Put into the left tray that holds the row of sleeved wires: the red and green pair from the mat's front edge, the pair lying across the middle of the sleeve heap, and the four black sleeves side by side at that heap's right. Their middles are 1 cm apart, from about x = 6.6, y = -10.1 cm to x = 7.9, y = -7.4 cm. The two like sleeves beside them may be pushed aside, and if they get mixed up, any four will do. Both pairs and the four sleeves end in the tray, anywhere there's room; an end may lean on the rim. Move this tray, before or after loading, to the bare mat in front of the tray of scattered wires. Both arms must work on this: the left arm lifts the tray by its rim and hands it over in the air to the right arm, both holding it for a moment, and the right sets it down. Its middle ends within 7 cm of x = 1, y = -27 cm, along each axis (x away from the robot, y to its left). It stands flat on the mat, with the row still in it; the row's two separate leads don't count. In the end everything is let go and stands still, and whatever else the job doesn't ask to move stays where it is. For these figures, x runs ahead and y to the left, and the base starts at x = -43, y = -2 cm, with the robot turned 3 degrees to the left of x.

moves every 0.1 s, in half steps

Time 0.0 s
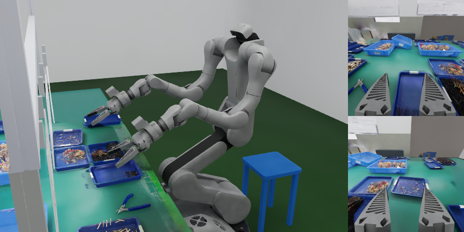C520 R388676710417545468463498593120e537653759 L436680599419547466461499592119e584653649 E500539

R532500517512486492460 L537502535498512488460 B500500499 E502499
R562500534526470485460 L575504570499522476460
R572498551533464483460 L597508579497526471460
R570496557533466483462 L600510582497526471460
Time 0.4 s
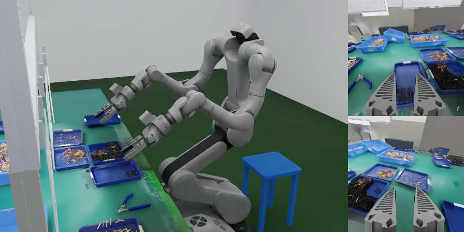C520 R401677716430560461444489582055e530652773 L449680613422559477475505597054e589652644 E500539

R567494558533466483471 L603512580497528477460
R536490539521480491494 L563508546498516480474
R532490548523482492500 L575510539494514472490e530388348
R556496547529472486500 L598506560494522463500e518364347
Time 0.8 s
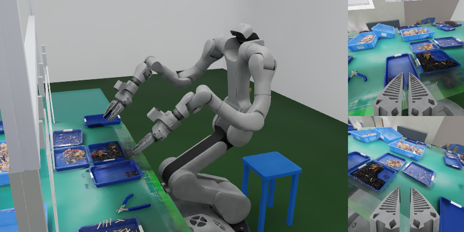C520 R411677719442569457431485571036e521646791 L458682624425564486487506599016e597647632 E500539

R568494576540464482500e421356649 L630506578492530456500e515342348
R564486596542464483500e432346628 L658508594491536449500e509332359
R541468595537470489500 L680510598491538444500e502308364
R547466565531468489500 L696508602490540442500e493272370
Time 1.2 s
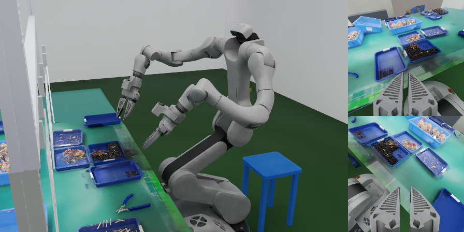C520 R431681733468589467411483541036e508619814 L470683642434575498506508599016e596629615 E500539

R550468553529466488500 L705508600488540441500e481252384
R547464548528466490500 L709508582488536441500e468252409
R548462541528464490500 L695500557486530445500e458270439
R551464538526464489500 L658484542488524456500e448306470
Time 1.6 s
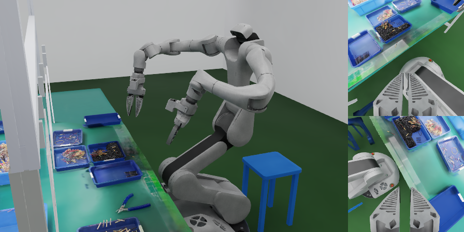C520 R446680744487598482402489514036e504603819 L501688663462592508533506594016e588599603 E500539

R553464535526464489500 L628474553489526463500e433340494
R556472536527464487500 L605468565491528468500e421366513
R560476533528464485500e482436491 L582466573493528475500e412390529
R529480514514478493500e488454493 L520466541496516494500
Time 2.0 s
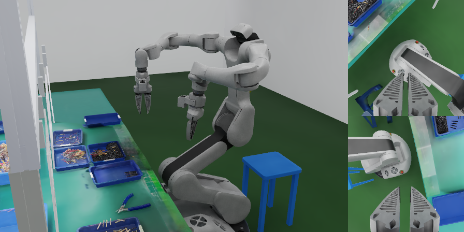C520 R459679753501600500401501489036e502593818 L523687676486599509550500587016e575578605 E500539

R489468491500492504500 L490478513498506504500
R494488493 L496494505
R501496498 L500498504
hold
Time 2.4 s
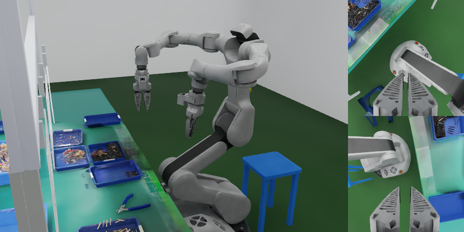C520 R458676752500600500401500487036e501591818 L523685677485598508551500586016e573575605 E500539

hold
B505500500
B510499500
B514499500
B518498500
B520498500
B521498500
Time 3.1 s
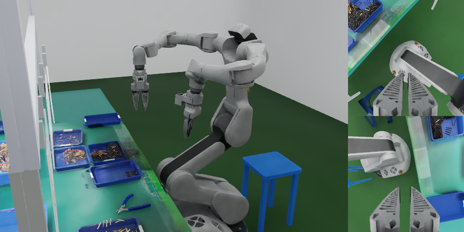C520 R455676751499600500401499487036e498591817 L519685676485598509551500586016e570575604 E500539

B522497500
B522497500
B522497500
B522497500
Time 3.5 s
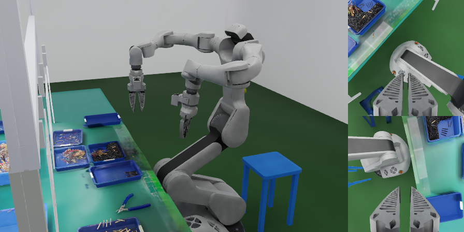C520 R450676749499600500401499487036e493591815 L515685674485598509551500586016e566575602 E500539

B522496500
B521496500
B521496500
B521497500
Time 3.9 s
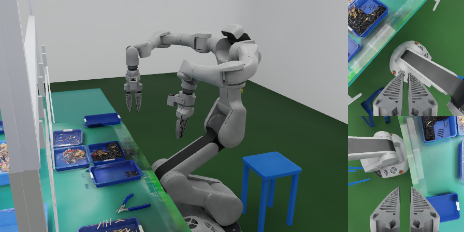C520 R445676748499600500401499487036e488591813 L510685673485598509551500586016e561575601 E500539

B521497500
B522497500
B522497500
B522496500
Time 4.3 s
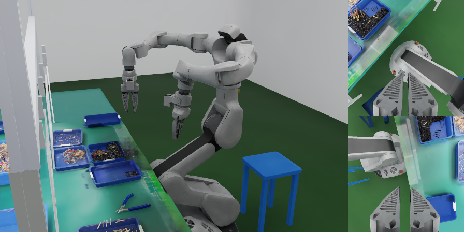C520 R441676746499600500401499487036e484591812 L505685671485598509551500586016e556575599 E500539

B522496500
B521496500
B521497500
B521497500
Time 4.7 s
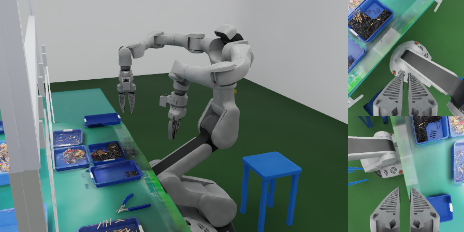C520 R436676745499600500401499487036e479591810 L500685670485598509551500586016e551575598 E500539

B521497500
B522497500
B522496500
B522496500
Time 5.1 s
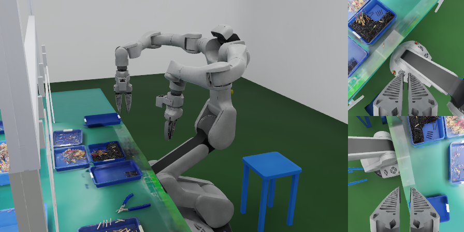C520 R431676743499600500401499487036e474591809 L496685668485598509551500586016e547575596 E500539

B522496500
B522497499
B521497500
B521497500
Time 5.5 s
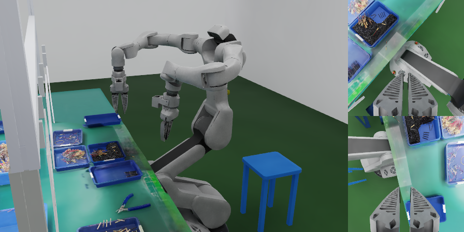C520 R426676742499600500401499487036e469591807 L491685667485598509551500586016e542575595 E500539

B521497500
B521497500
B522496500
B522496500
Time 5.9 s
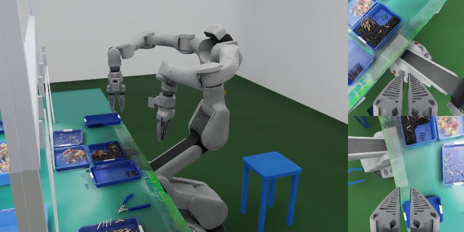C520 R422676740499600500401499487036e465591806 L486685665485598509551500586016e537575593 E500539

B522496500
B522496500
B522497500
B521497500
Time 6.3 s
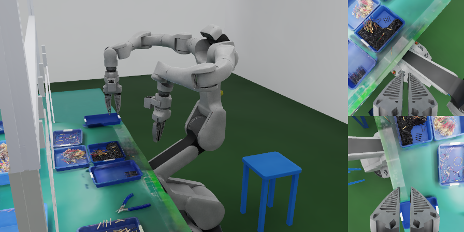C520 R417676739499600500401499487036e460591804 L481685664485598509551500586016e532575592 E500539

B521497500
B521497500
B521497500
B522496500
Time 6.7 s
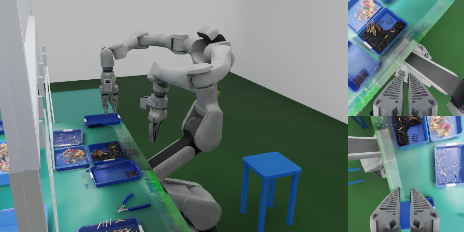C520 R412676737499600500401499487036e455591803 L477685662485598509551500586016e528575590 E500539

B522496500
B522496500
B522496500
B522497500
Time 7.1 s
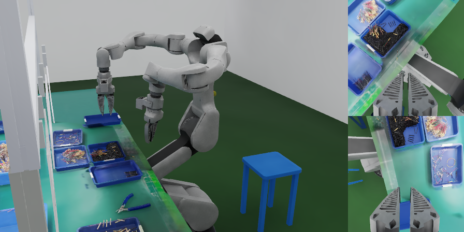C520 R407676736499600500401499487036e451591801 L472685661485598509551500586016e523575589 E500539

B521497500
B521497500
B521497500
B521497500
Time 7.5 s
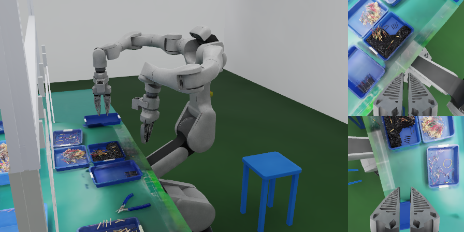C520 R403676734499600500401499487036e446591800 L467685659485598509551500586016e518575587 E500539

B522497500
B522496500
B522496500
B522496500
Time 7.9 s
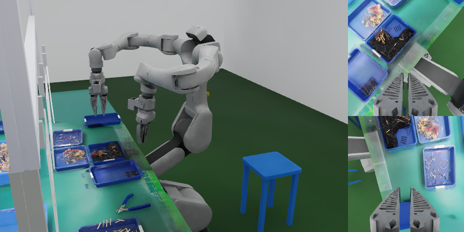C520 R398676732499600500401499487036e441591798 L462685658485598509551500586016e513575586 E500539

B522496500
B521497500
B521497500
B521497500
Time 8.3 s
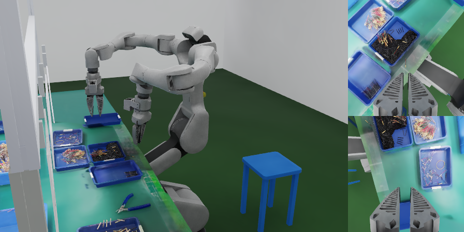C520 R393676731499600500401499487036e436591797 L458685656485598509551500586016e509575584 E500539

B517497500
B512497500
B507498500
hold
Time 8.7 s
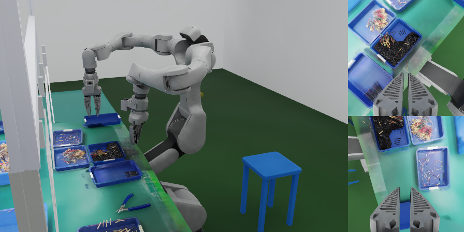C520 R390676730499600500401499487036e433591796 L455685655485598509551500586016e505576583 E500539

hold
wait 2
L485522515498506499500
L471540529499510497500
L475546535501512498500
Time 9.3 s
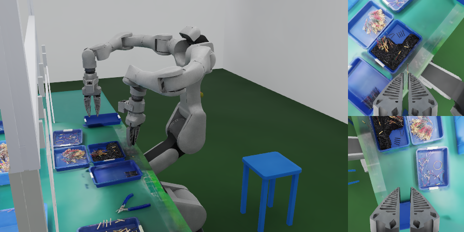C520 R390676730499600500401499487036e433591796 L450689658484598509554501584016e500577586 E500539

L488530523501508498500e463488522
L498530516e471478518
L477518508
L485524509
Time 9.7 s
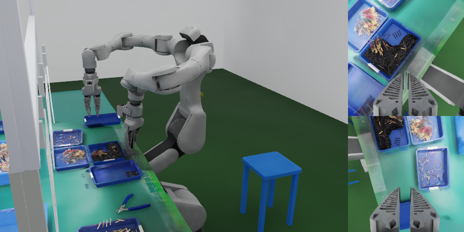C520 R390676730499600500401499487036e433591796 L448695661485598509556501583016e495577589 E500539

L494526508
L497522507e481486514
L498516504e483474515
L485502500
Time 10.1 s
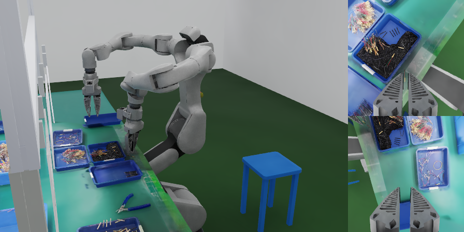C520 R390676730499600500401499487036e433591796 L448699663486599510556500583016e492576591 E500539

L490508498
L498514499
L502516501
L502514501e490490509
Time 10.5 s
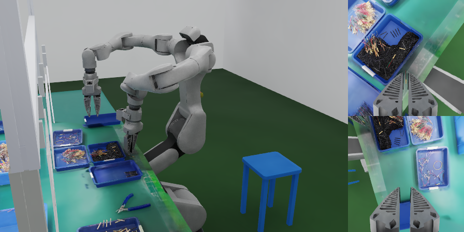C520 R390676730499600500401499487036e433591796 L448702662486599510556500583016e491576592 E500539

L503510499e491486507
L492498499
L496498500
hold
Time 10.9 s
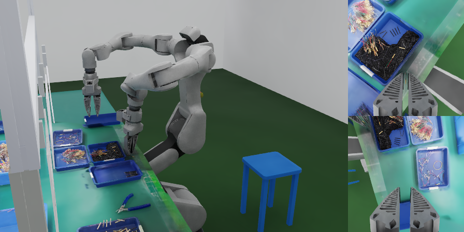C520 R390676730499600500401499487036e433591796 L448702662486599510556500583016e491575592 E500539

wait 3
L502502496
L502506494
L502508496
L503510499
L502510501
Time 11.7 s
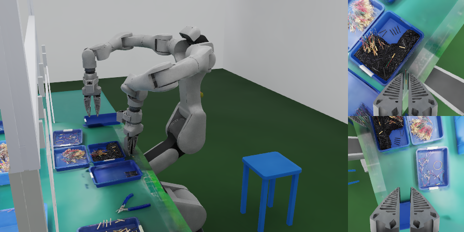C520 R390676730499600500401499487036e433591796 L448703662486599509556500583016e491575592 E500539

L500510500
L500510500
L500510500
L499510502500500500490
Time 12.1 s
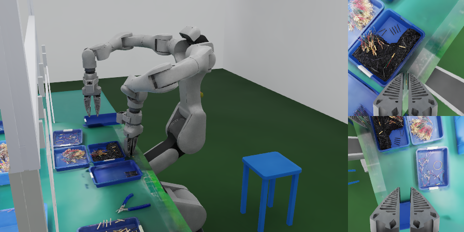C520 R390676730499600500401499487036e433591796 L447704662486598509556500583012e490576592 E500539

L499508502500500500490
L501504498
L501502498
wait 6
L500500500
hold
L500498500
L503496499
hold
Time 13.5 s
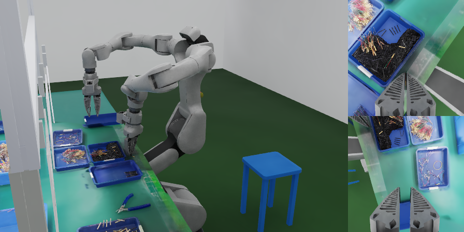C520 R390676730499600500401499487036e433591796 L447704662485598509556501583003e490576592 E500539

hold
hold
hold
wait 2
L499460493
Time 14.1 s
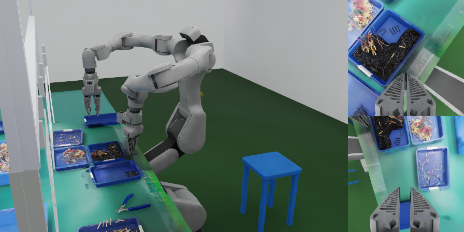C520 R390676730499600500401499487036e433591796 L448703662486599510556500583003e491575592 E500539

L495420487
L484430459499514502500
L479456435499526502500
L491482444498520499500
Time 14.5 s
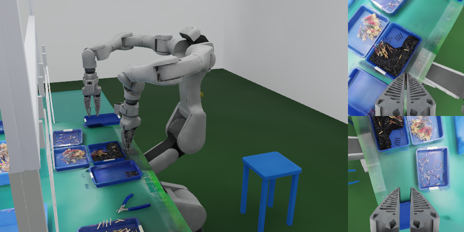C520 R390676730499600500401499487036e433591796 L445691656486598512565500576003e497568589 E500539

L492498440496518498500
L487504432498524499500e528488485
L493508423500524496500e531482487
L483498426498526499500
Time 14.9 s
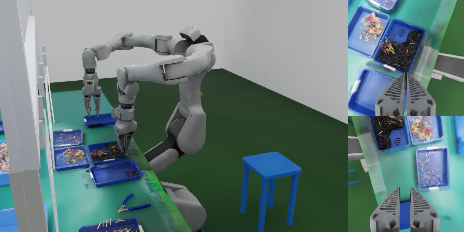C520 R390676730499600500401499487036e433591796 L442692643489598513577500564003e502566586 E500539

L481498425498526499500
L483498432500524500500
L475498429502524501500
L474500433501526503500
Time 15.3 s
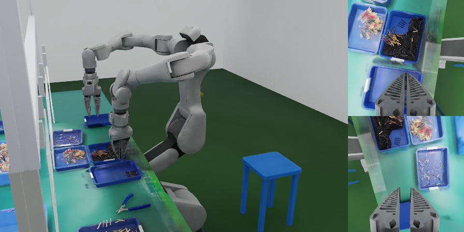C520 R390676730499600500401499487036e433591796 L440693628492599515588499548003e507563584 E500539

L473500439501524503500
L482498465499514502500
L487510475499506502500
L493524475500506500500
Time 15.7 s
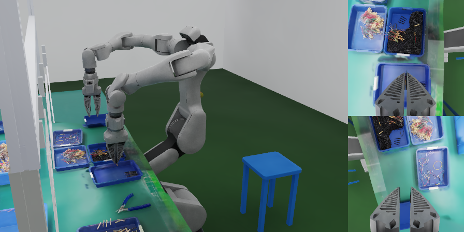C520 R390676730499600500401499487036e433591796 L436694621492598516592501540003e508563584 E500539

L497528477500506500500
L499524482498506499500
L501516487
L500516494
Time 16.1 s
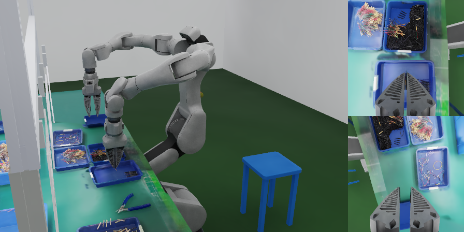C520 R390676730499600500401499487036e433591796 L436698619493598516593501537003e507564584 E500539

L502516496
L500518496
L499518493
L500518494
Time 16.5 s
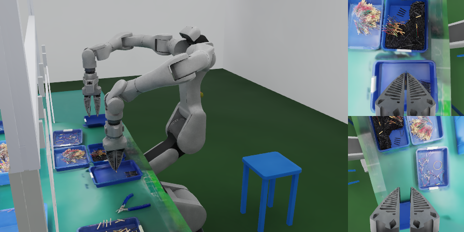C520 R390676730499600500401499487036e433591796 L436701619493598516593500537003e506566584 E500539

L500514496
L500508496
L498504495
L498504495
L498504495
L500502496
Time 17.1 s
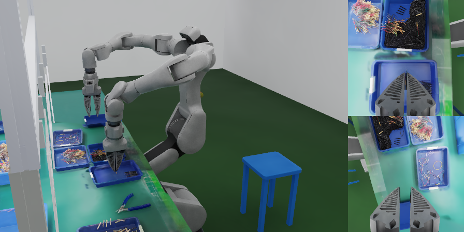C520 R390676730499600500401499487036e433591796 L436702618493598516593500537003e505566584 E500539

hold
hold
hold
hold
L500490500500500500516
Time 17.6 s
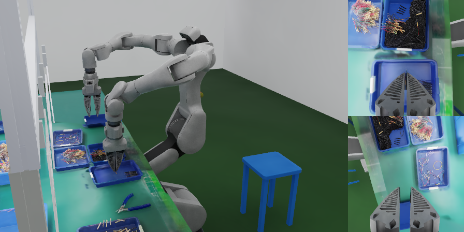C520 R390676730499600500401499487036e433591796 L436702618493599516593501537006e505566584 E500539

L500480500500500500516
L500452504501500498510
L500430511
L494438536502498501500
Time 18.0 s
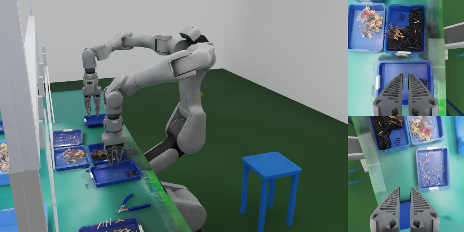C520 R390676730499600500401499487036e433591796 L435693620493598516593500536018e506562585 E500539

L493456558502496501500
L498476553
L497490555498496499500
L496496568
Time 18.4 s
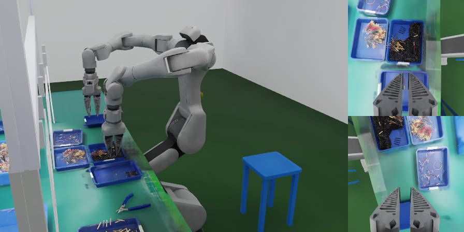C520 R390676730499600500401499487036e433591796 L433688631492598516592502539018e503560587 E500539

L501504576499498497500e461520516
L505506552e474520511
L514514551500498494500
L503504562502496496500
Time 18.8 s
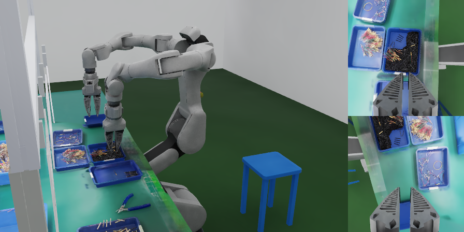C520 R390676730499600500401499487036e433591796 L431688644492598516592501540018e497563590 E500539

L500504563
L504508549499498497500
L504514538
L504518528501498498500
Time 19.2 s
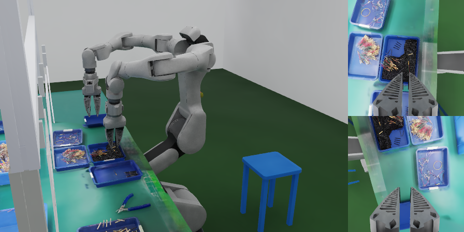C520 R390676730499600500401499487036e433591796 L430689653491598516591501541018e491565594 E500539

L506518522e481496516
L506516518e482490518
L491502518
L496504516
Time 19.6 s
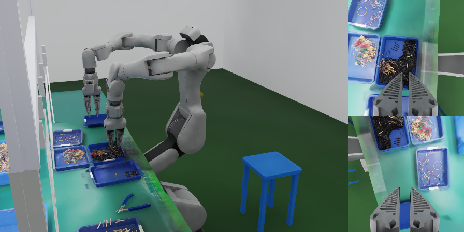C520 R390676730499600500401499487036e433591796 L431692656492598516591501542018e488565596 E500539

L500506515501498498500
L502508516
L504508512e488488514
L505506509e490482513
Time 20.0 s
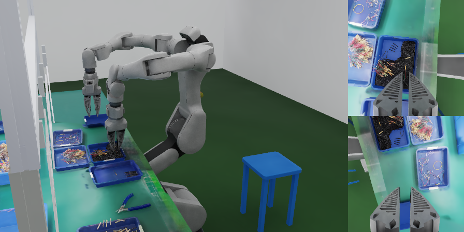C520 R390676730499600500401499487036e433591796 L431694658493599515591500543018e486565598 E500539

L493494506
L497494503
hold
L503498503
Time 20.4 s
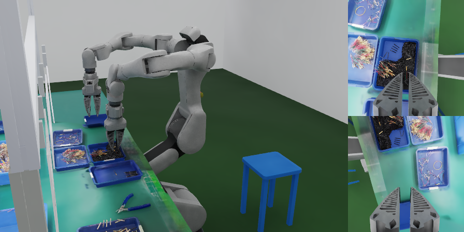C520 R390676730499600500401499487036e433591796 L430694658492599515591500542018e486564599 E500539

L503500503
hold
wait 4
L500504500500498500495
L500510500500498500495
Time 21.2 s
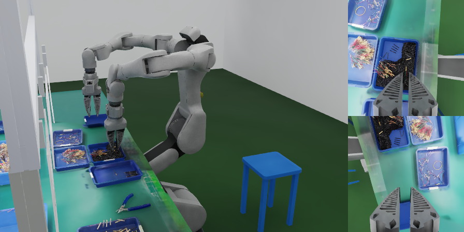C520 R390676730499600500401499487036e433591796 L430694658492598516590500543015e486564599 E500539

L500510500
L502512501
L502514501e494496508
L500512500e494492508
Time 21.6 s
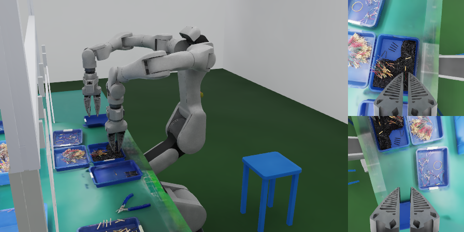C520 R390676730499600500401499487036e433591796 L431697658493598516590500544013e485564599 E500539

L495502502
hold
L500504500
L501504503
L501504503
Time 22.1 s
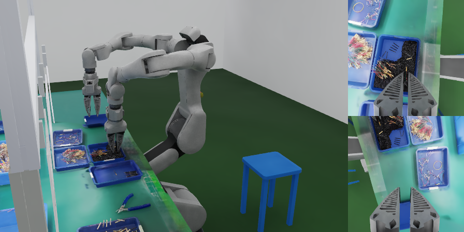C520 R390676730499600500401499487036e433591796 L430697658492598516590500543013e485564600 E500539

L502506501
L502506501e495492507
L500506500e495492507
L500500500
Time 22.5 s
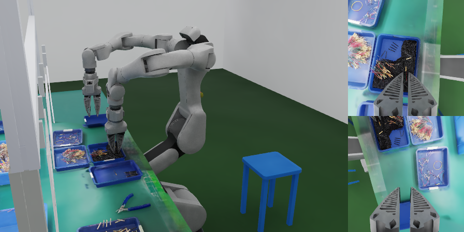C520 R390676730499600500401499487036e433591796 L431698658493598516590500544013e484563600 E500539

hold
L500498500
hold
L502502501
L502504501
L502504501500500500495
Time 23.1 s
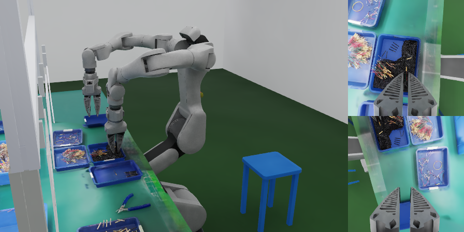C520 R390676730499600500401499487036e433591796 L430698658492598516590500544011e484563600 E500539

L504504502501500498495
L504502502501500498495
L504502502
L504502502
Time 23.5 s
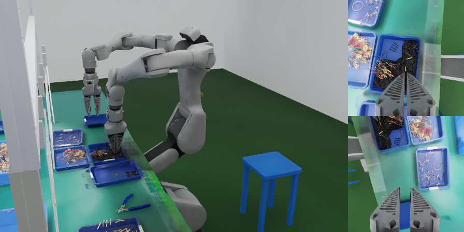C520 R390676730499600500401499487036e433591796 L430698658492598516590500544003e484563600 E500539

L504502502
L504502502
L504502502500500500509
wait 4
L503470488
L503438477
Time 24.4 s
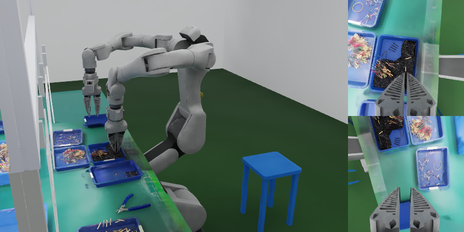C520 R390676730499600500401499487036e433591796 L431695657493598517590499544003e486561599 E500539

L495446448499502502500
L493468428497504501500
L495482439
L490486442501502503500
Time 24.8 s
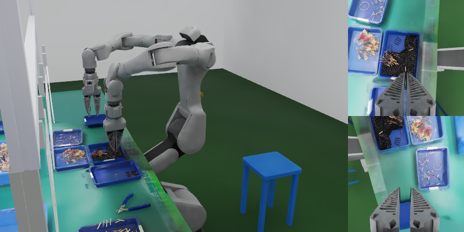C520 R390676730499600500401499487036e433591796 L432690646494599516591499541003e492556596 E500539

L491494432501504503500
L492496425
L490494424499502502500
L490496424
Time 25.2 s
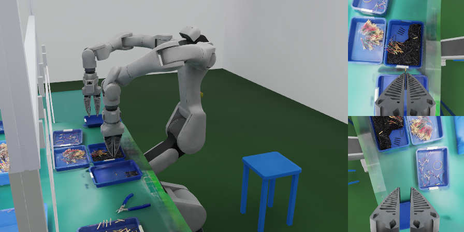C520 R390676730499600500401499487036e433591796 L432690632495599516592499539003e498555592 E500539

L489496426499502502500e533510477
L493506428501504503500e530518475
L501520435
L498518447500502500500
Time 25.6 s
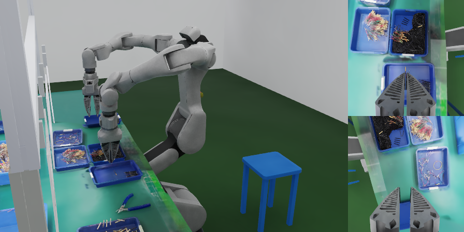C520 R390676730499600500401499487036e433591796 L431692618494598516593500537003e502558588 E500539

L497522466
L499530480
L501530487
L496524488
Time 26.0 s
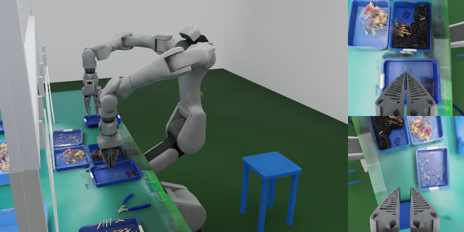C520 R390676730499600500401499487036e433591796 L431697615495598517593499536003e502561588 E500539

L496520490
L497516492
L498514495
L498514495
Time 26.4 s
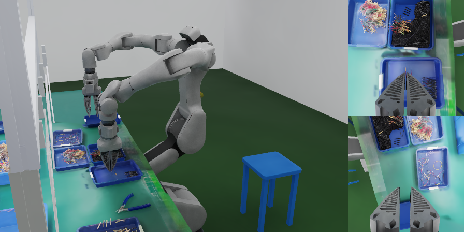C520 R390676730499600500401499487036e433591796 L431700614495598517593499536003e501562588 E500539

L498516495
L497514497
L497508497
L495504496e504508495
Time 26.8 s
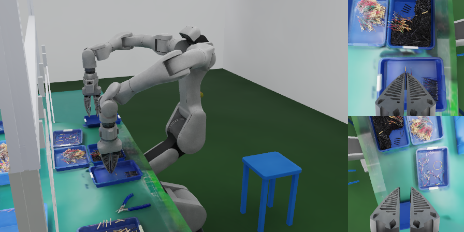C520 R390676730499600500401499487036e433591796 L431702615494598517593499536003e500564588 E500539

L496502494e506506496
L505504493
L503502493
L500500494
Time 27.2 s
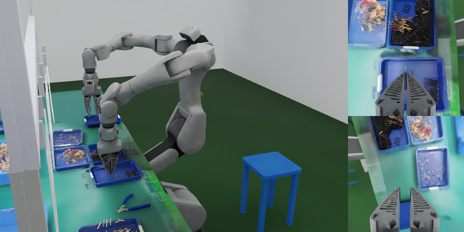C520 R390676730499600500401499487036e433591796 L431702614494598516593499536003e500564587 E500539

L500500496
hold
hold
hold
hold
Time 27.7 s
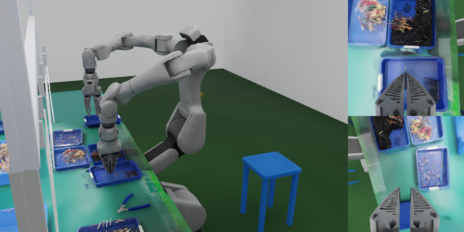C520 R390676730499600500401499487036e433591796 L431702614494599516593500536003e500564587 E500539

L500490500500500500516
L500480500500500500516
L498452506499500502510
L496430509
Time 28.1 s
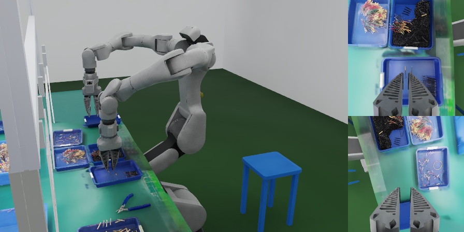C520 R390676730499600500401499487036e433591796 L431697614494599515593500536017e502562587 E500539

L486436529500486500524
L478452547500474500523
L477482560498470499513
L481500568499468497500
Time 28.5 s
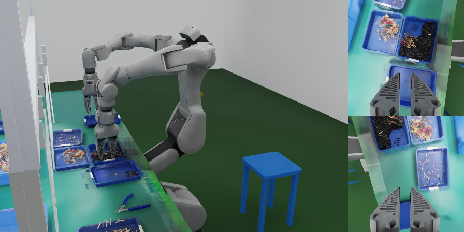C520 R390676730499600500401499487036e433591796 L425687624490598514585501553040e500558589 E500539

L494512552500478496500e469524511
L493514549500478496500e467530512
L488514560500470496500
L493514549497476497500
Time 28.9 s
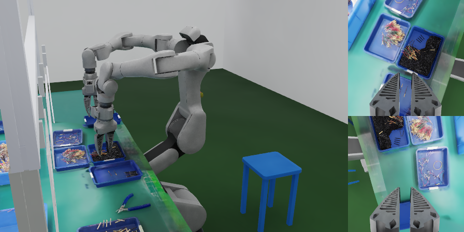C520 R390676730499600500401499487036e433591796 L421688635488599512573500568040e493563593 E500539

L495518548498478495500
L486512561500470496500e452514538
L490514550499478497500e459496537
L477504551497478501500
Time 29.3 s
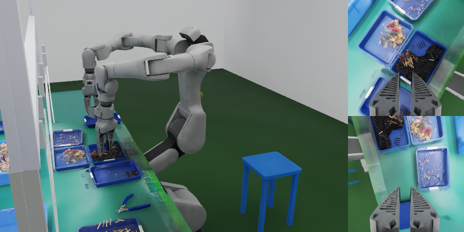C520 R390676730499600500401499487036e433591796 L420690644489599509560499580040e485566599 E500539

L466498566499470502500
L473502554500478500500
L476504553498476499500e463482552
L473504565498470499500e460480559
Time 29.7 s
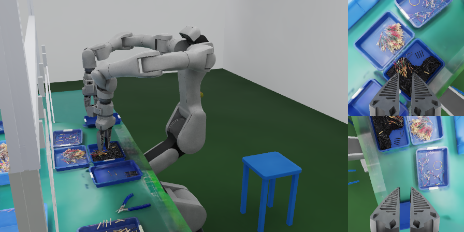C520 R390676730499600500401499487036e433591796 L416691656490599507543499590040e478565607 E500539

L463492552498478506500
L470496551498478504500
L476500553500474500500
L474500552500476500500
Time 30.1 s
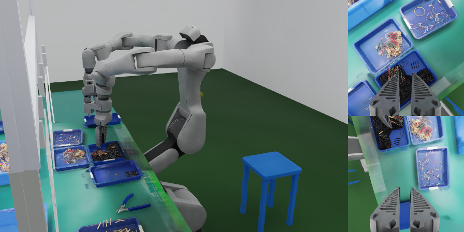C520 R390676730499600500401499487036e433591796 L411691666488599504527499596040e473564616 E500539

L483500530499486502500
L488502523497488501500e487482536
L491504527498486499500e486478544
L481492531499488502500
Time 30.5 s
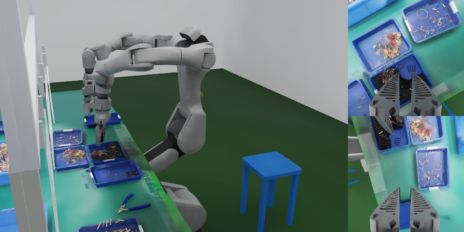C520 R390676730499600500401499487036e433591796 L409692671488599502518500598040e470562623 E500539

L486494524501490503500
L491500516500492500500
L494500515500492500500e494486530
L494502515500492500500e493484532
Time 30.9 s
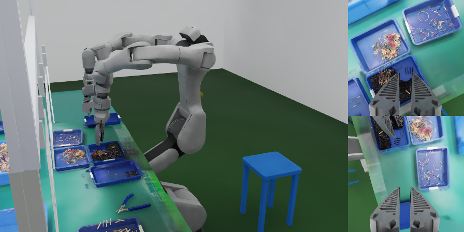C520 R390676730499600500401499487036e433591796 L408692674488599501513500599040e469561627 E500539

L488494519499494502500
L491496516500494500500
L494498508
L496500505
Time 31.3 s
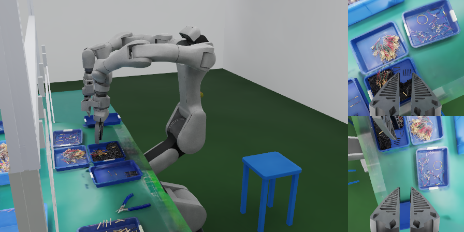C520 R390676730499600500401499487036e433591796 L406691676488599501511500599040e468560630 E500539

hold
hold
hold
hold
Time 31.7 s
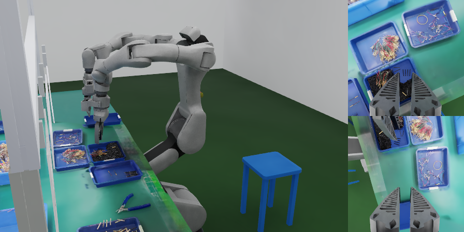C520 R390676730499600500401499487036e433591796 L406691676488599501510500599040e468560631 E500539

hold
hold
hold
L502520501
L504536502
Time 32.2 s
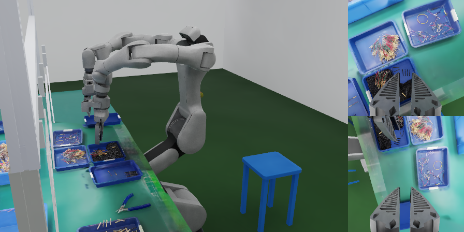C520 R390676730499600500401499487036e433591796 L407694677488599501509500600040e468561631 E500539

L502540501500498500500
L501532503
L499526502
L499522502
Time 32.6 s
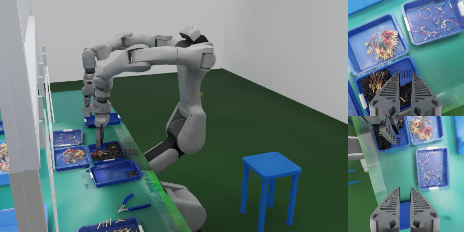C520 R390676730499600500401499487036e433591796 L407699677488599501508500600040e467565632 E500539

L500518500
L500514500
L498514499e498500510
L498514499e497502512
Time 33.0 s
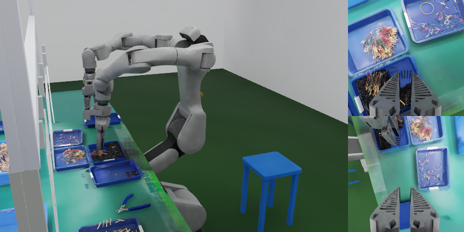C520 R390676730499600500401499487036e433591796 L408703677488599501508500600040e466566633 E500539

L495506502
L496504500
L498504499
L498504499499500502495
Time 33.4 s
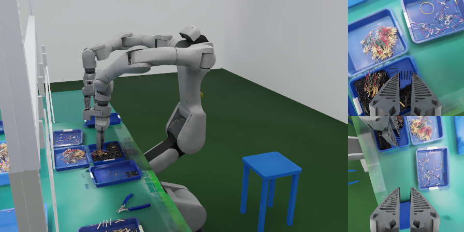C520 R390676730499600500401499487036e433591796 L407703677488599501508500600040e466567633 E500539

L498502499499502502495
L501502498500502500495
L501502498500502500495
L501500498498502499495
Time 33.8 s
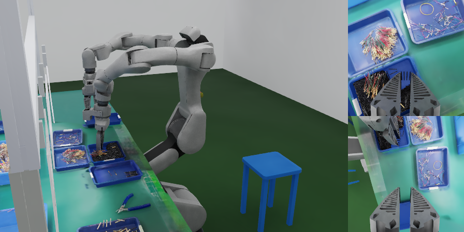C520 R390676730499600500401499487036e433591796 L407704677487599501508500600031e466567633 E500539

L501500498498500499495
L501500498500500500495
L502500501500500500495
L502500501500500500495
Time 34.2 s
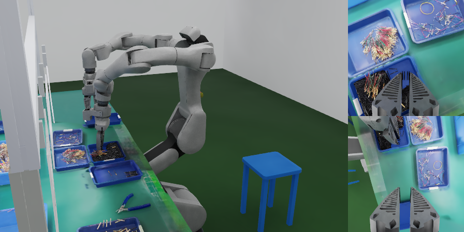C520 R390676730499600500401499487036e433591796 L407704677488599501509501600023e466567633 E500539

L499500502500500500495
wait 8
L500502500
L500504500
hold
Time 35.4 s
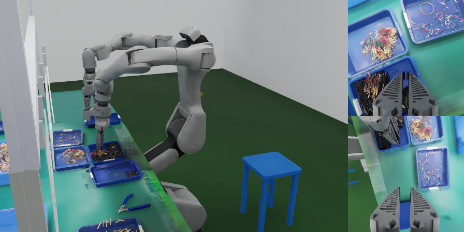C520 R390676730499600500401499487036e433591796 L407704677487599500509501600019e466567634 E500539

hold
L500504500501502498495
L500506500501502498495
L503504499500500500495
L503502499500500500495
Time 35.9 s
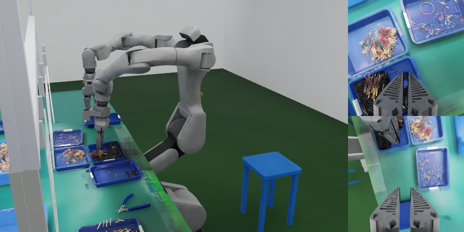C520 R390676730499600500401499487036e433591796 L406704677488599501509500600014e466567634 E500539

L502502501500502500495
hold
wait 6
L503458497
L504414495
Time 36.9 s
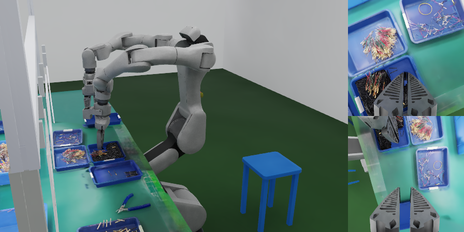C520 R390676730499600500401499487036e433591796 L408699678489599501509500600011e467565633 E500539

L503412473499510502500
L505436450499520502500
L512466436500528500500
L515484428500532500500
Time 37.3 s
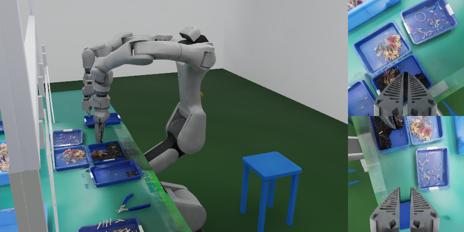C520 R390676730499600500401499487036e433591796 L409689668488599503525500597011e471556626 E500539

L517496444500524500500
L518496445500524500500
L518498436500530500500
L517498444501522498500e522508453
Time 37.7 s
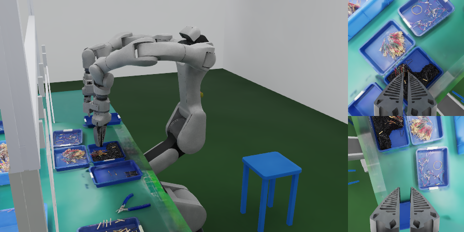C520 R390676730499600500401499487036e433591796 L411689656488599505543501590011e475556617 E500539

L520500446501522498500e524508453
L525504435501530498500
L522502446501524498500
L520502446501522498500
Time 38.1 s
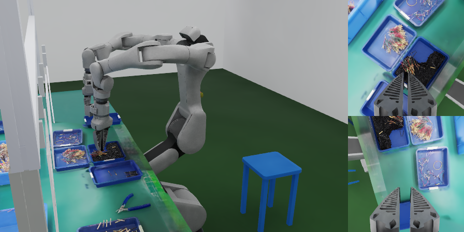C520 R390676730499600500401499487036e433591796 L415689645490599507559500581011e480556608 E500539

L520500437500528500500
L518498445500522500500e526480478
L512494451502524501500e527476481
L505490441501530503500
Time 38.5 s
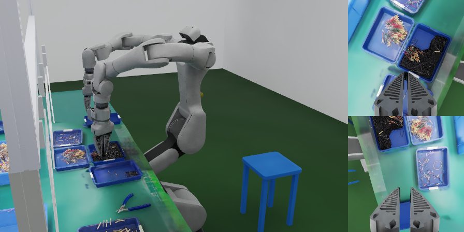C520 R390676730499600500401499487036e433591796 L419690632493599508573500568011e485554603 E500539

L506492453501524503500
L506492453503524503500
L511494442501530503500
L506492453501524503500
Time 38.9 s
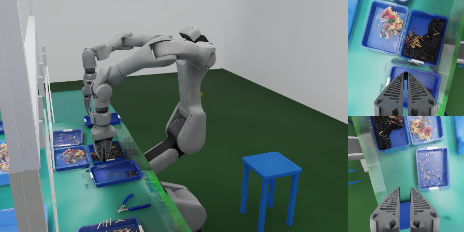C520 R390676730499600500401499487036e433591796 L422691621494599509585500553011e490552599 E500539

L505500457503528503500
L508508449502532501500
L505506463502522501500
L497514481501510503500e509518484
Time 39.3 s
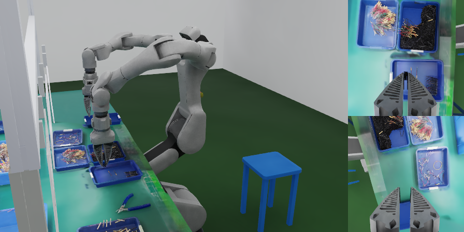C520 R390676730499600500401499487036e433591796 L424692613495599511593500538011e493553596 E500539

L499526487e504526486
L506534490
L501528492
L499520493
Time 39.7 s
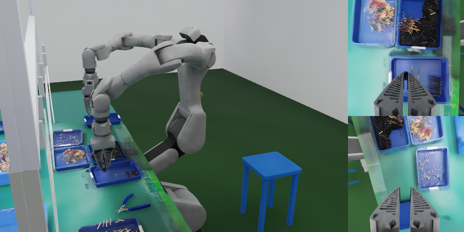C520 R390676730499600500401499487036e433591796 L425698611496599511593500537011e493557595 E500539

L497516497
L496514498
L496514498
L496512498
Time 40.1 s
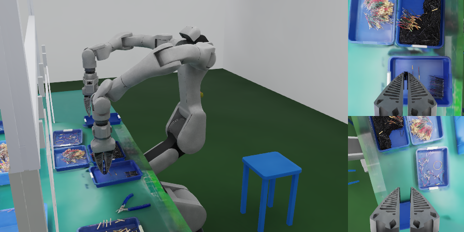C520 R390676730499600500401499487036e433591796 L425701610496599511593500538011e492559595 E500539

L496512500
L496510500
L496506500
L494502500
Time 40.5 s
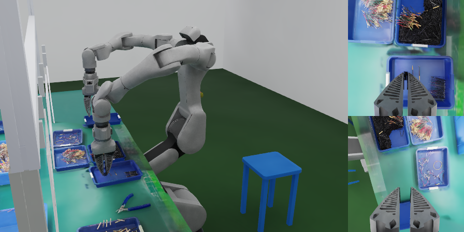C520 R390676730499600500401499487036e433591796 L425702610496599511593500538011e491560595 E500539

L494500500
L494498500
L494498500
L494498500
L496498498
hold
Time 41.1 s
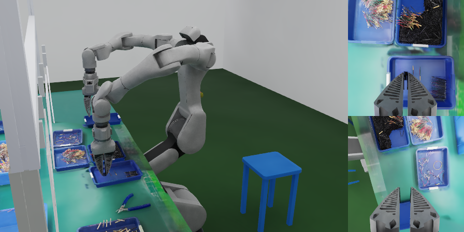C520 R390676730499600500401499487036e433591796 L425702610496599511593500537011e491560595 E500539

hold
hold
L500492500500502500511
L500484500500502500511
L506460502500500500508
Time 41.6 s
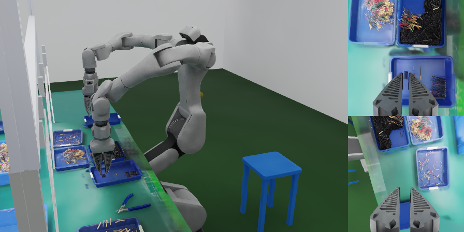C520 R390676730499600500401499487036e433591796 L424700610495599511593501536020e493558595 E500539

L512440503
L532440507497500501510
L553450513495498502509
L566472519493498501505
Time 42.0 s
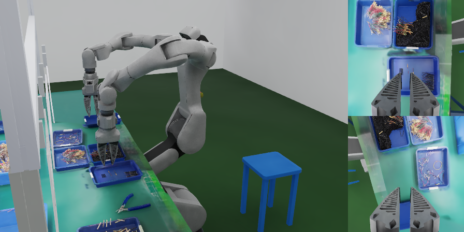C520 R390676730499600500401499487036e433591796 L431690612493599508593503536028e500551592 E500539

L570490518492498503500
L570500518493498501500e550500473
L571502521493498501500e547506474
L573508517492498503500
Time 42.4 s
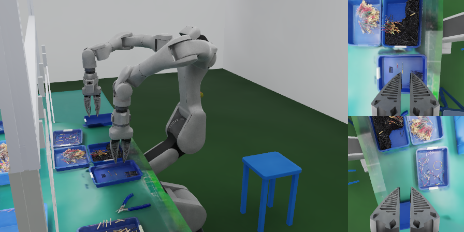C520 R390676730499600500401499487036e433591796 L442690615491600503593507536029e508550588 E500539

L573506517493500501500
L549502512
L539502510498498499500
L539504510497498501500
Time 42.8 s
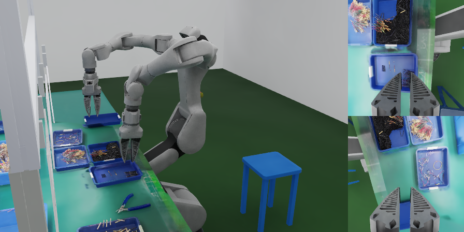C520 R390676730499600500401499487036e433591796 L452691618489599499593511535029e514551586 E500539

L541504510496498500500
L536502508
L530502506
L526504504
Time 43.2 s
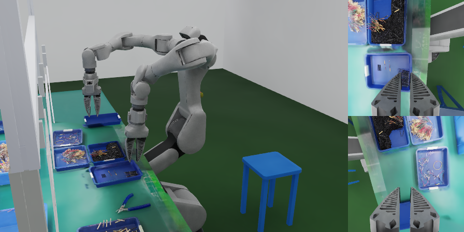C520 R390676730499600500401499487036e433591796 L457691620488599498593512535029e516552585 E500539

L523502503498498499500
L523502503
L522504505
L522504505499500497500
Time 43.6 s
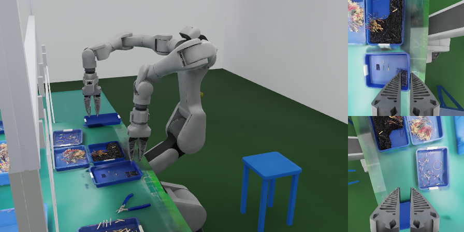C520 R390676730499600500401499487036e433591796 L460691620487599496593513535029e517552584 E500539

L521504502e494490504
L517504501e493490506
hold
L504500502
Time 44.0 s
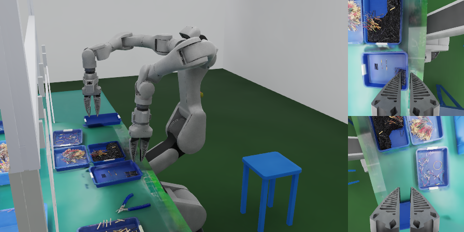C520 R390676730499600500401499487036e433591796 L461691620488599496593513535029e517551585 E500539

L506502502
L506502502
L504500502
hold
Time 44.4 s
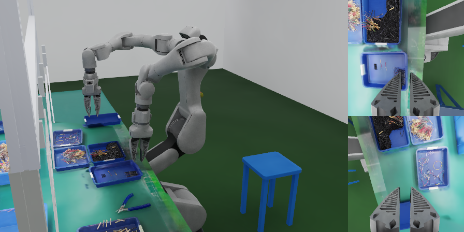C520 R390676730499600500401499487036e433591796 L462691621488599496593512535029e516551585 E500539

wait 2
L498518499
L497532497497498501500
L500536500
L507532499
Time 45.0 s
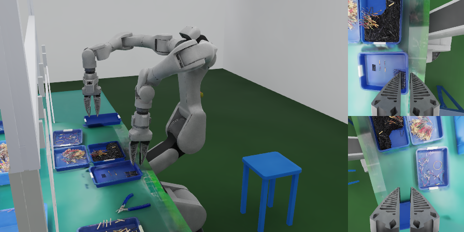C520 R390676730499600500401499487036e433591796 L461696621487599495592514536029e514554585 E500539

L504524495
L501518498
L496514498e484498507
L496514498e484498507
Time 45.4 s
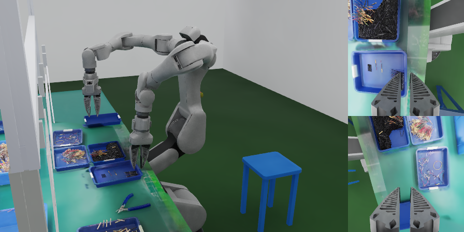C520 R390676730499600500401499487036e433591796 L462700620488599495592513536029e511555585 E500539

L494510500
L498512499
L500514500
L500508500500500500471
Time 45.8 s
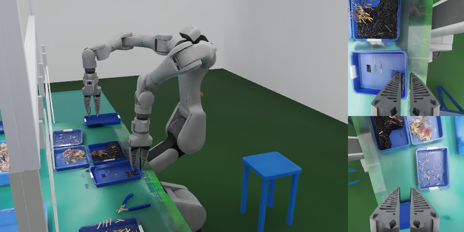C520 R390676730499600500401499487036e433591796 L461702620488599495592513536020e510556585 E500539

L497502501500500500471
L497500501500500500490
L500502500500500500492
L502502501500500500492
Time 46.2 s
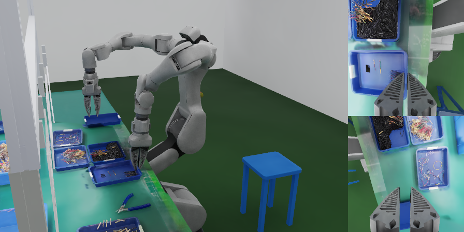C520 R390676730499600500401499487036e433591795 L461702620488599495592513536009e510555585 E500539

L500500500500500500492
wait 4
R504500476501498498500 L500470500
R509498452502494496500 L501440503
R514498441502494496500 L498426499
R514496434500494496500 L494432515
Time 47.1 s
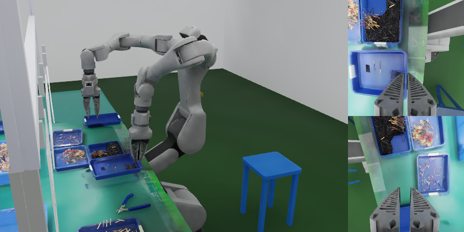C520 R391675721501600501401501484036e429590789 L461692621488599496592512536009e513550586 E500539

R516498429500492496500e470474442 L491438531
R514500445502494496500e476468453 L496460526
R499486445501494503500 L496482537
R505490441500494500500 L493492558e440480536
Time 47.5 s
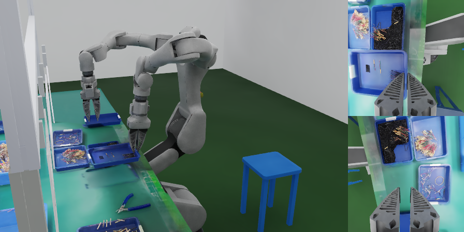C520 R394676711503600501402503480036e424586780 L459684628487599496592514537009e512546588 E500539

R511496442501492498500 L498502562e430478545
R513498443502494496500e484476446 L485498563
R515498441500494496500e486470445 L487500568
R502490438500492500500 L490504572
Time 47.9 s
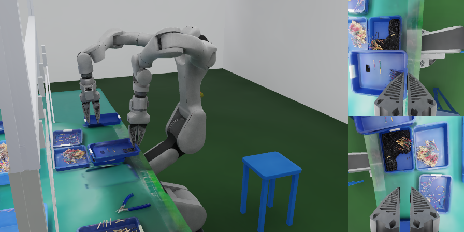C520 R396675699505600502403506476036e421583768 L457683643488599495592513537009e498542598 E500539

R501494461 L492504544e456480549
R508498464501496498500 L492502544498500499492e461476553
R512498455502494496500e495476455 L486496561
R515498441500492496500e496470442 L481498572
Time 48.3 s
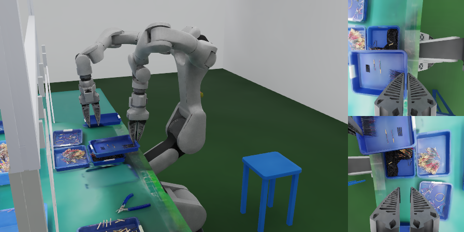C520 R399675690508600503404508473036e420581760 L456683654489599495592513538009e489539609 E500539

R500492459 L492502544
R501492461500496500500 L492502544
R508498454501496498500 L490500561
R513498443502494496500e504478439 L487500575
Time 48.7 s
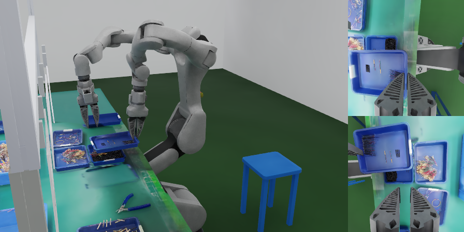C520 R399674682509600503405509470036e420578751 L454683666489599495592513538009e483538619 E500539

R511500463e504472458 L491502544
R500492459499494502500 L490502546
R505492452500494500500 L492500557500498500492
R511496453501494498500 L489500563
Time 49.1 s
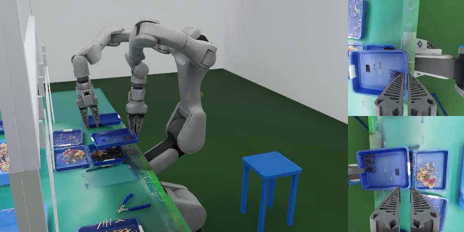C520 R401673673510599504406510467036e421575742 L453683676489599495592512538009e479538628 E500539

R509500463 L492502546
R507502466501496498500e512484461 L495502524
R507500466e512480461 L497502507
R499492467499494502500
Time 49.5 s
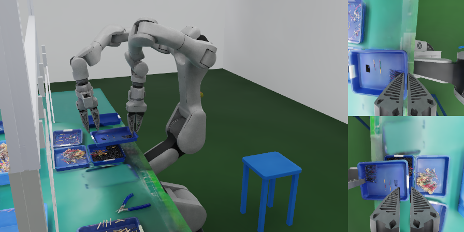C520 R402673667511599504407512465036e423573735 L452683680489599494592513538009e477538633 E500539

R502496475
R502500484
R501500487
R503502488501498498500e508488482
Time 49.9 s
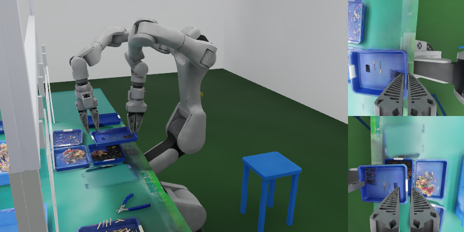C520 R403673663511599505408512463036e424573731 L452683680489599494592513538009e477538633 E500539

R503502486e508486480
R497494481
R499496487
R502500496
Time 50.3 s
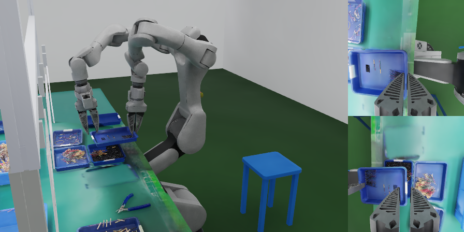C520 R403673661511599505408512463036e425572729 L452683681488599494592513538009e477538633 E500539

hold
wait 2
R504516502501498498500
R504530502
R504534502
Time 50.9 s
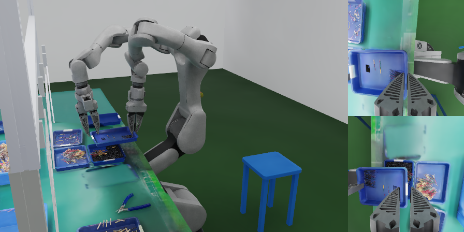C520 R404676661512599505408513462036e425573728 L452683681488599494592513538009e477538633 E500539

R499530502
R499524502
R499518502e502496496
R500516500e502492496
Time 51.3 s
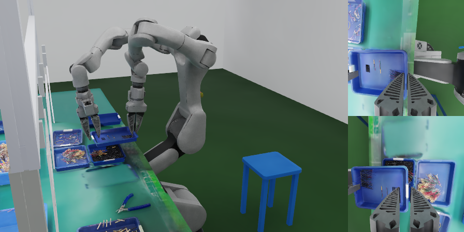C520 R404681662512599505408514462036e425575728 L452683681488599494592513538009e477538633 E500539

R496508494
R497510497
R500512500
R502514501
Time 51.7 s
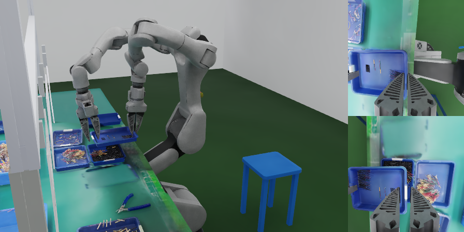C520 R404682661511599505408512462036e425575727 L452683681488599494592513538009e477538633 E500539

R502508501500498500465
R502506501500498500465
R501504503500498500485
R503502503500500500493
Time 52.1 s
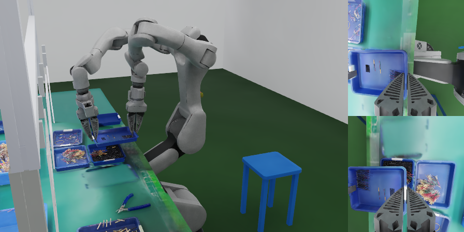C520 R404683661511599505409512461009e425575728 L452683681489599495592513538009e477538633 E500539

R501502503500500500493
R502502501500500500493
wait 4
L501492498500500500523
L502484496500500500523
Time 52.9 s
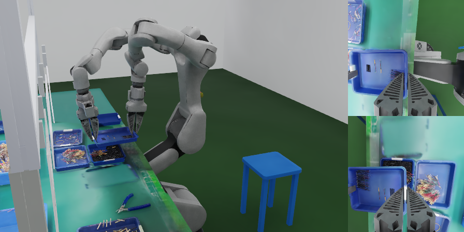C520 R404683661511599505409512461009e425575728 L451682681488599495592513538019e478537633 E500539

R500500506 L508466492500500500518
R497500512 L517452490
R487500536 L522452472
R478500558 L524460458
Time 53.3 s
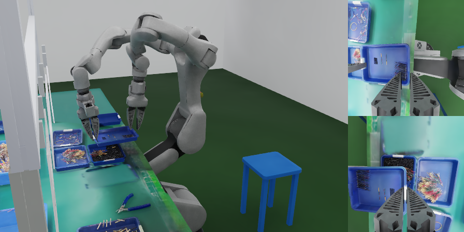C520 R403684666512599505409513461009e424574732 L454674677488599495592513538029e483532629 E500539

R474500569 L525476454
R472498568 L518488456
R473498567 L519496458
R471498566 L521496459
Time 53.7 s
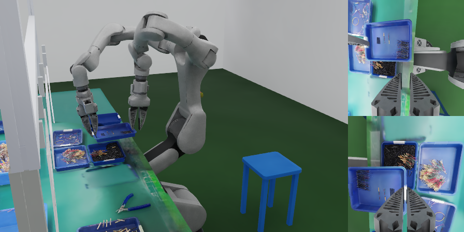C520 R399685680512599505409513461009e421572745 L457672668488599495592513538029e488531620 E500539

R472498568 L522496457
R471498566 L521496459
R471498566 L521496459
R473498567 L522496457e538490466
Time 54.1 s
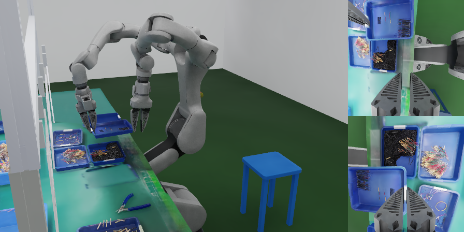C520 R395685692512599505409513461009e420570755 L460671661488599495592513538029e493531612 E500539

R473498565 L521496459e540488471
R473498565 L508494482
R474500567500500500493 L503496497
R477500562 L504500502
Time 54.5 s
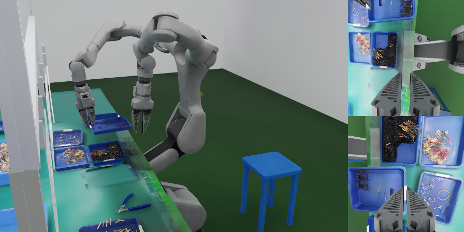C520 R390686708512599506409513461009e422569766 L462671655488599495591513538029e498530609 E500539

R478518554 L506500502e506486511
R481532546 L506500502e505484513
R488532534 L500498504
R492534518
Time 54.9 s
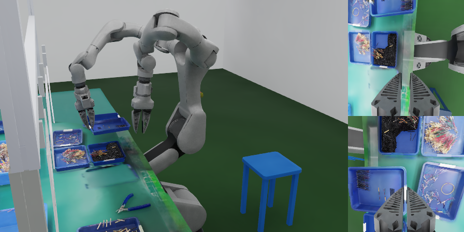C520 R388691715512599505409513461009e422571771 L462670655488599494592513538029e498528610 E500539

R494536508 L504502502
R497534507
R498528506 Le504486512
R496524505 Le505484515
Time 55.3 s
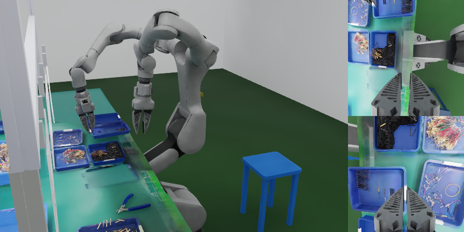C520 R387697716512599505409513462009e422574771 L462671655489599495592512538029e498528611 E500539

R497518503 L497498501
R497514503
R497514503
R495516502
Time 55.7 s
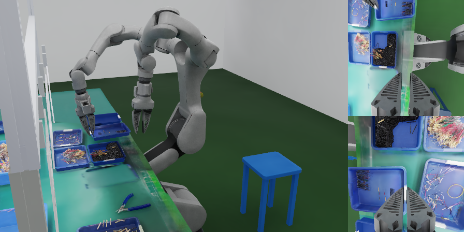C520 R388700717512599505409513462009e422575771 L462671655488599495592513538029e499527612 E500539

R496516500
R496514500
R496508500
R496502500
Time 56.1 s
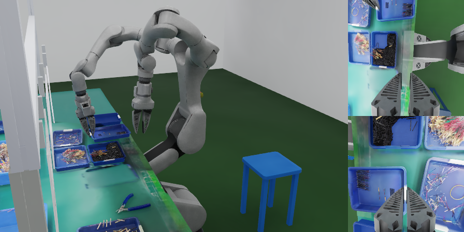C520 R388702717512599505409513462009e422577770 L462671655488599495592513538029e499527612 E500539

R496500500
R496500500
R496500500
R496500498
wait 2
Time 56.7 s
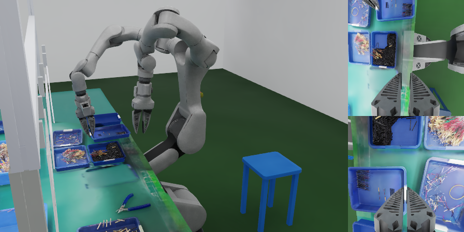C520 R387702717512599505409513461009e422576771 L462671655489599495592513538029e499526612 E500539

R498494499500500500519
R498488499500500500519
R496466498500500500516
R494448498
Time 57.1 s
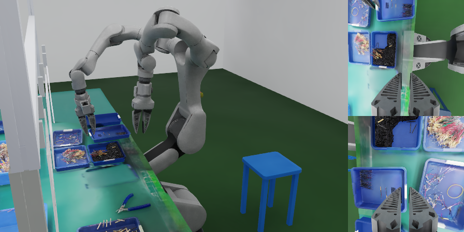C520 R387698716512599505409513461026e422575771 L462671655489599495592513538029e499526612 E500539

R492434499
R494426500
R496452500
R495482502
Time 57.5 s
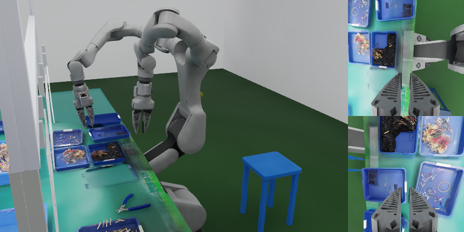C520 R386687716512599505409513461026e423569772 L462671655489599495592513538029e499526612 E500539

R500498504
hold
hold
hold
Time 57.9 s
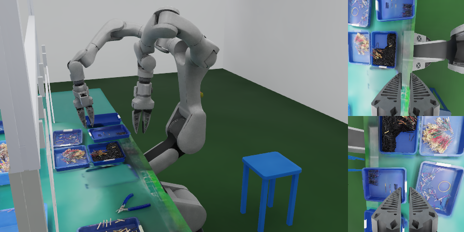C520 R386687716512599505409513461026e423569772 L462671655489599495592513538029e499526612 E500539

hold
hold
hold
hold
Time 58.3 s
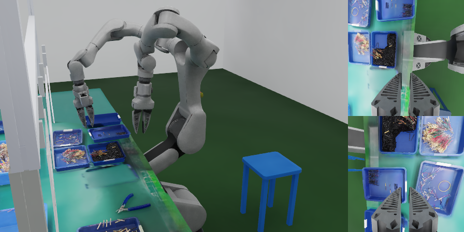C520 R386687716512599505409513461026e423569772 L462671655489599495592513538029e499526612 E500539

hold
hold
hold
hold
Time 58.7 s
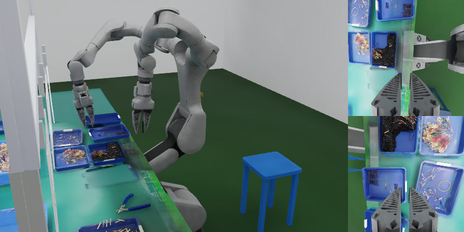C520 R386687716512599505409513461026e423569772 L462671655489599495592513538029e499526612 E500539

done
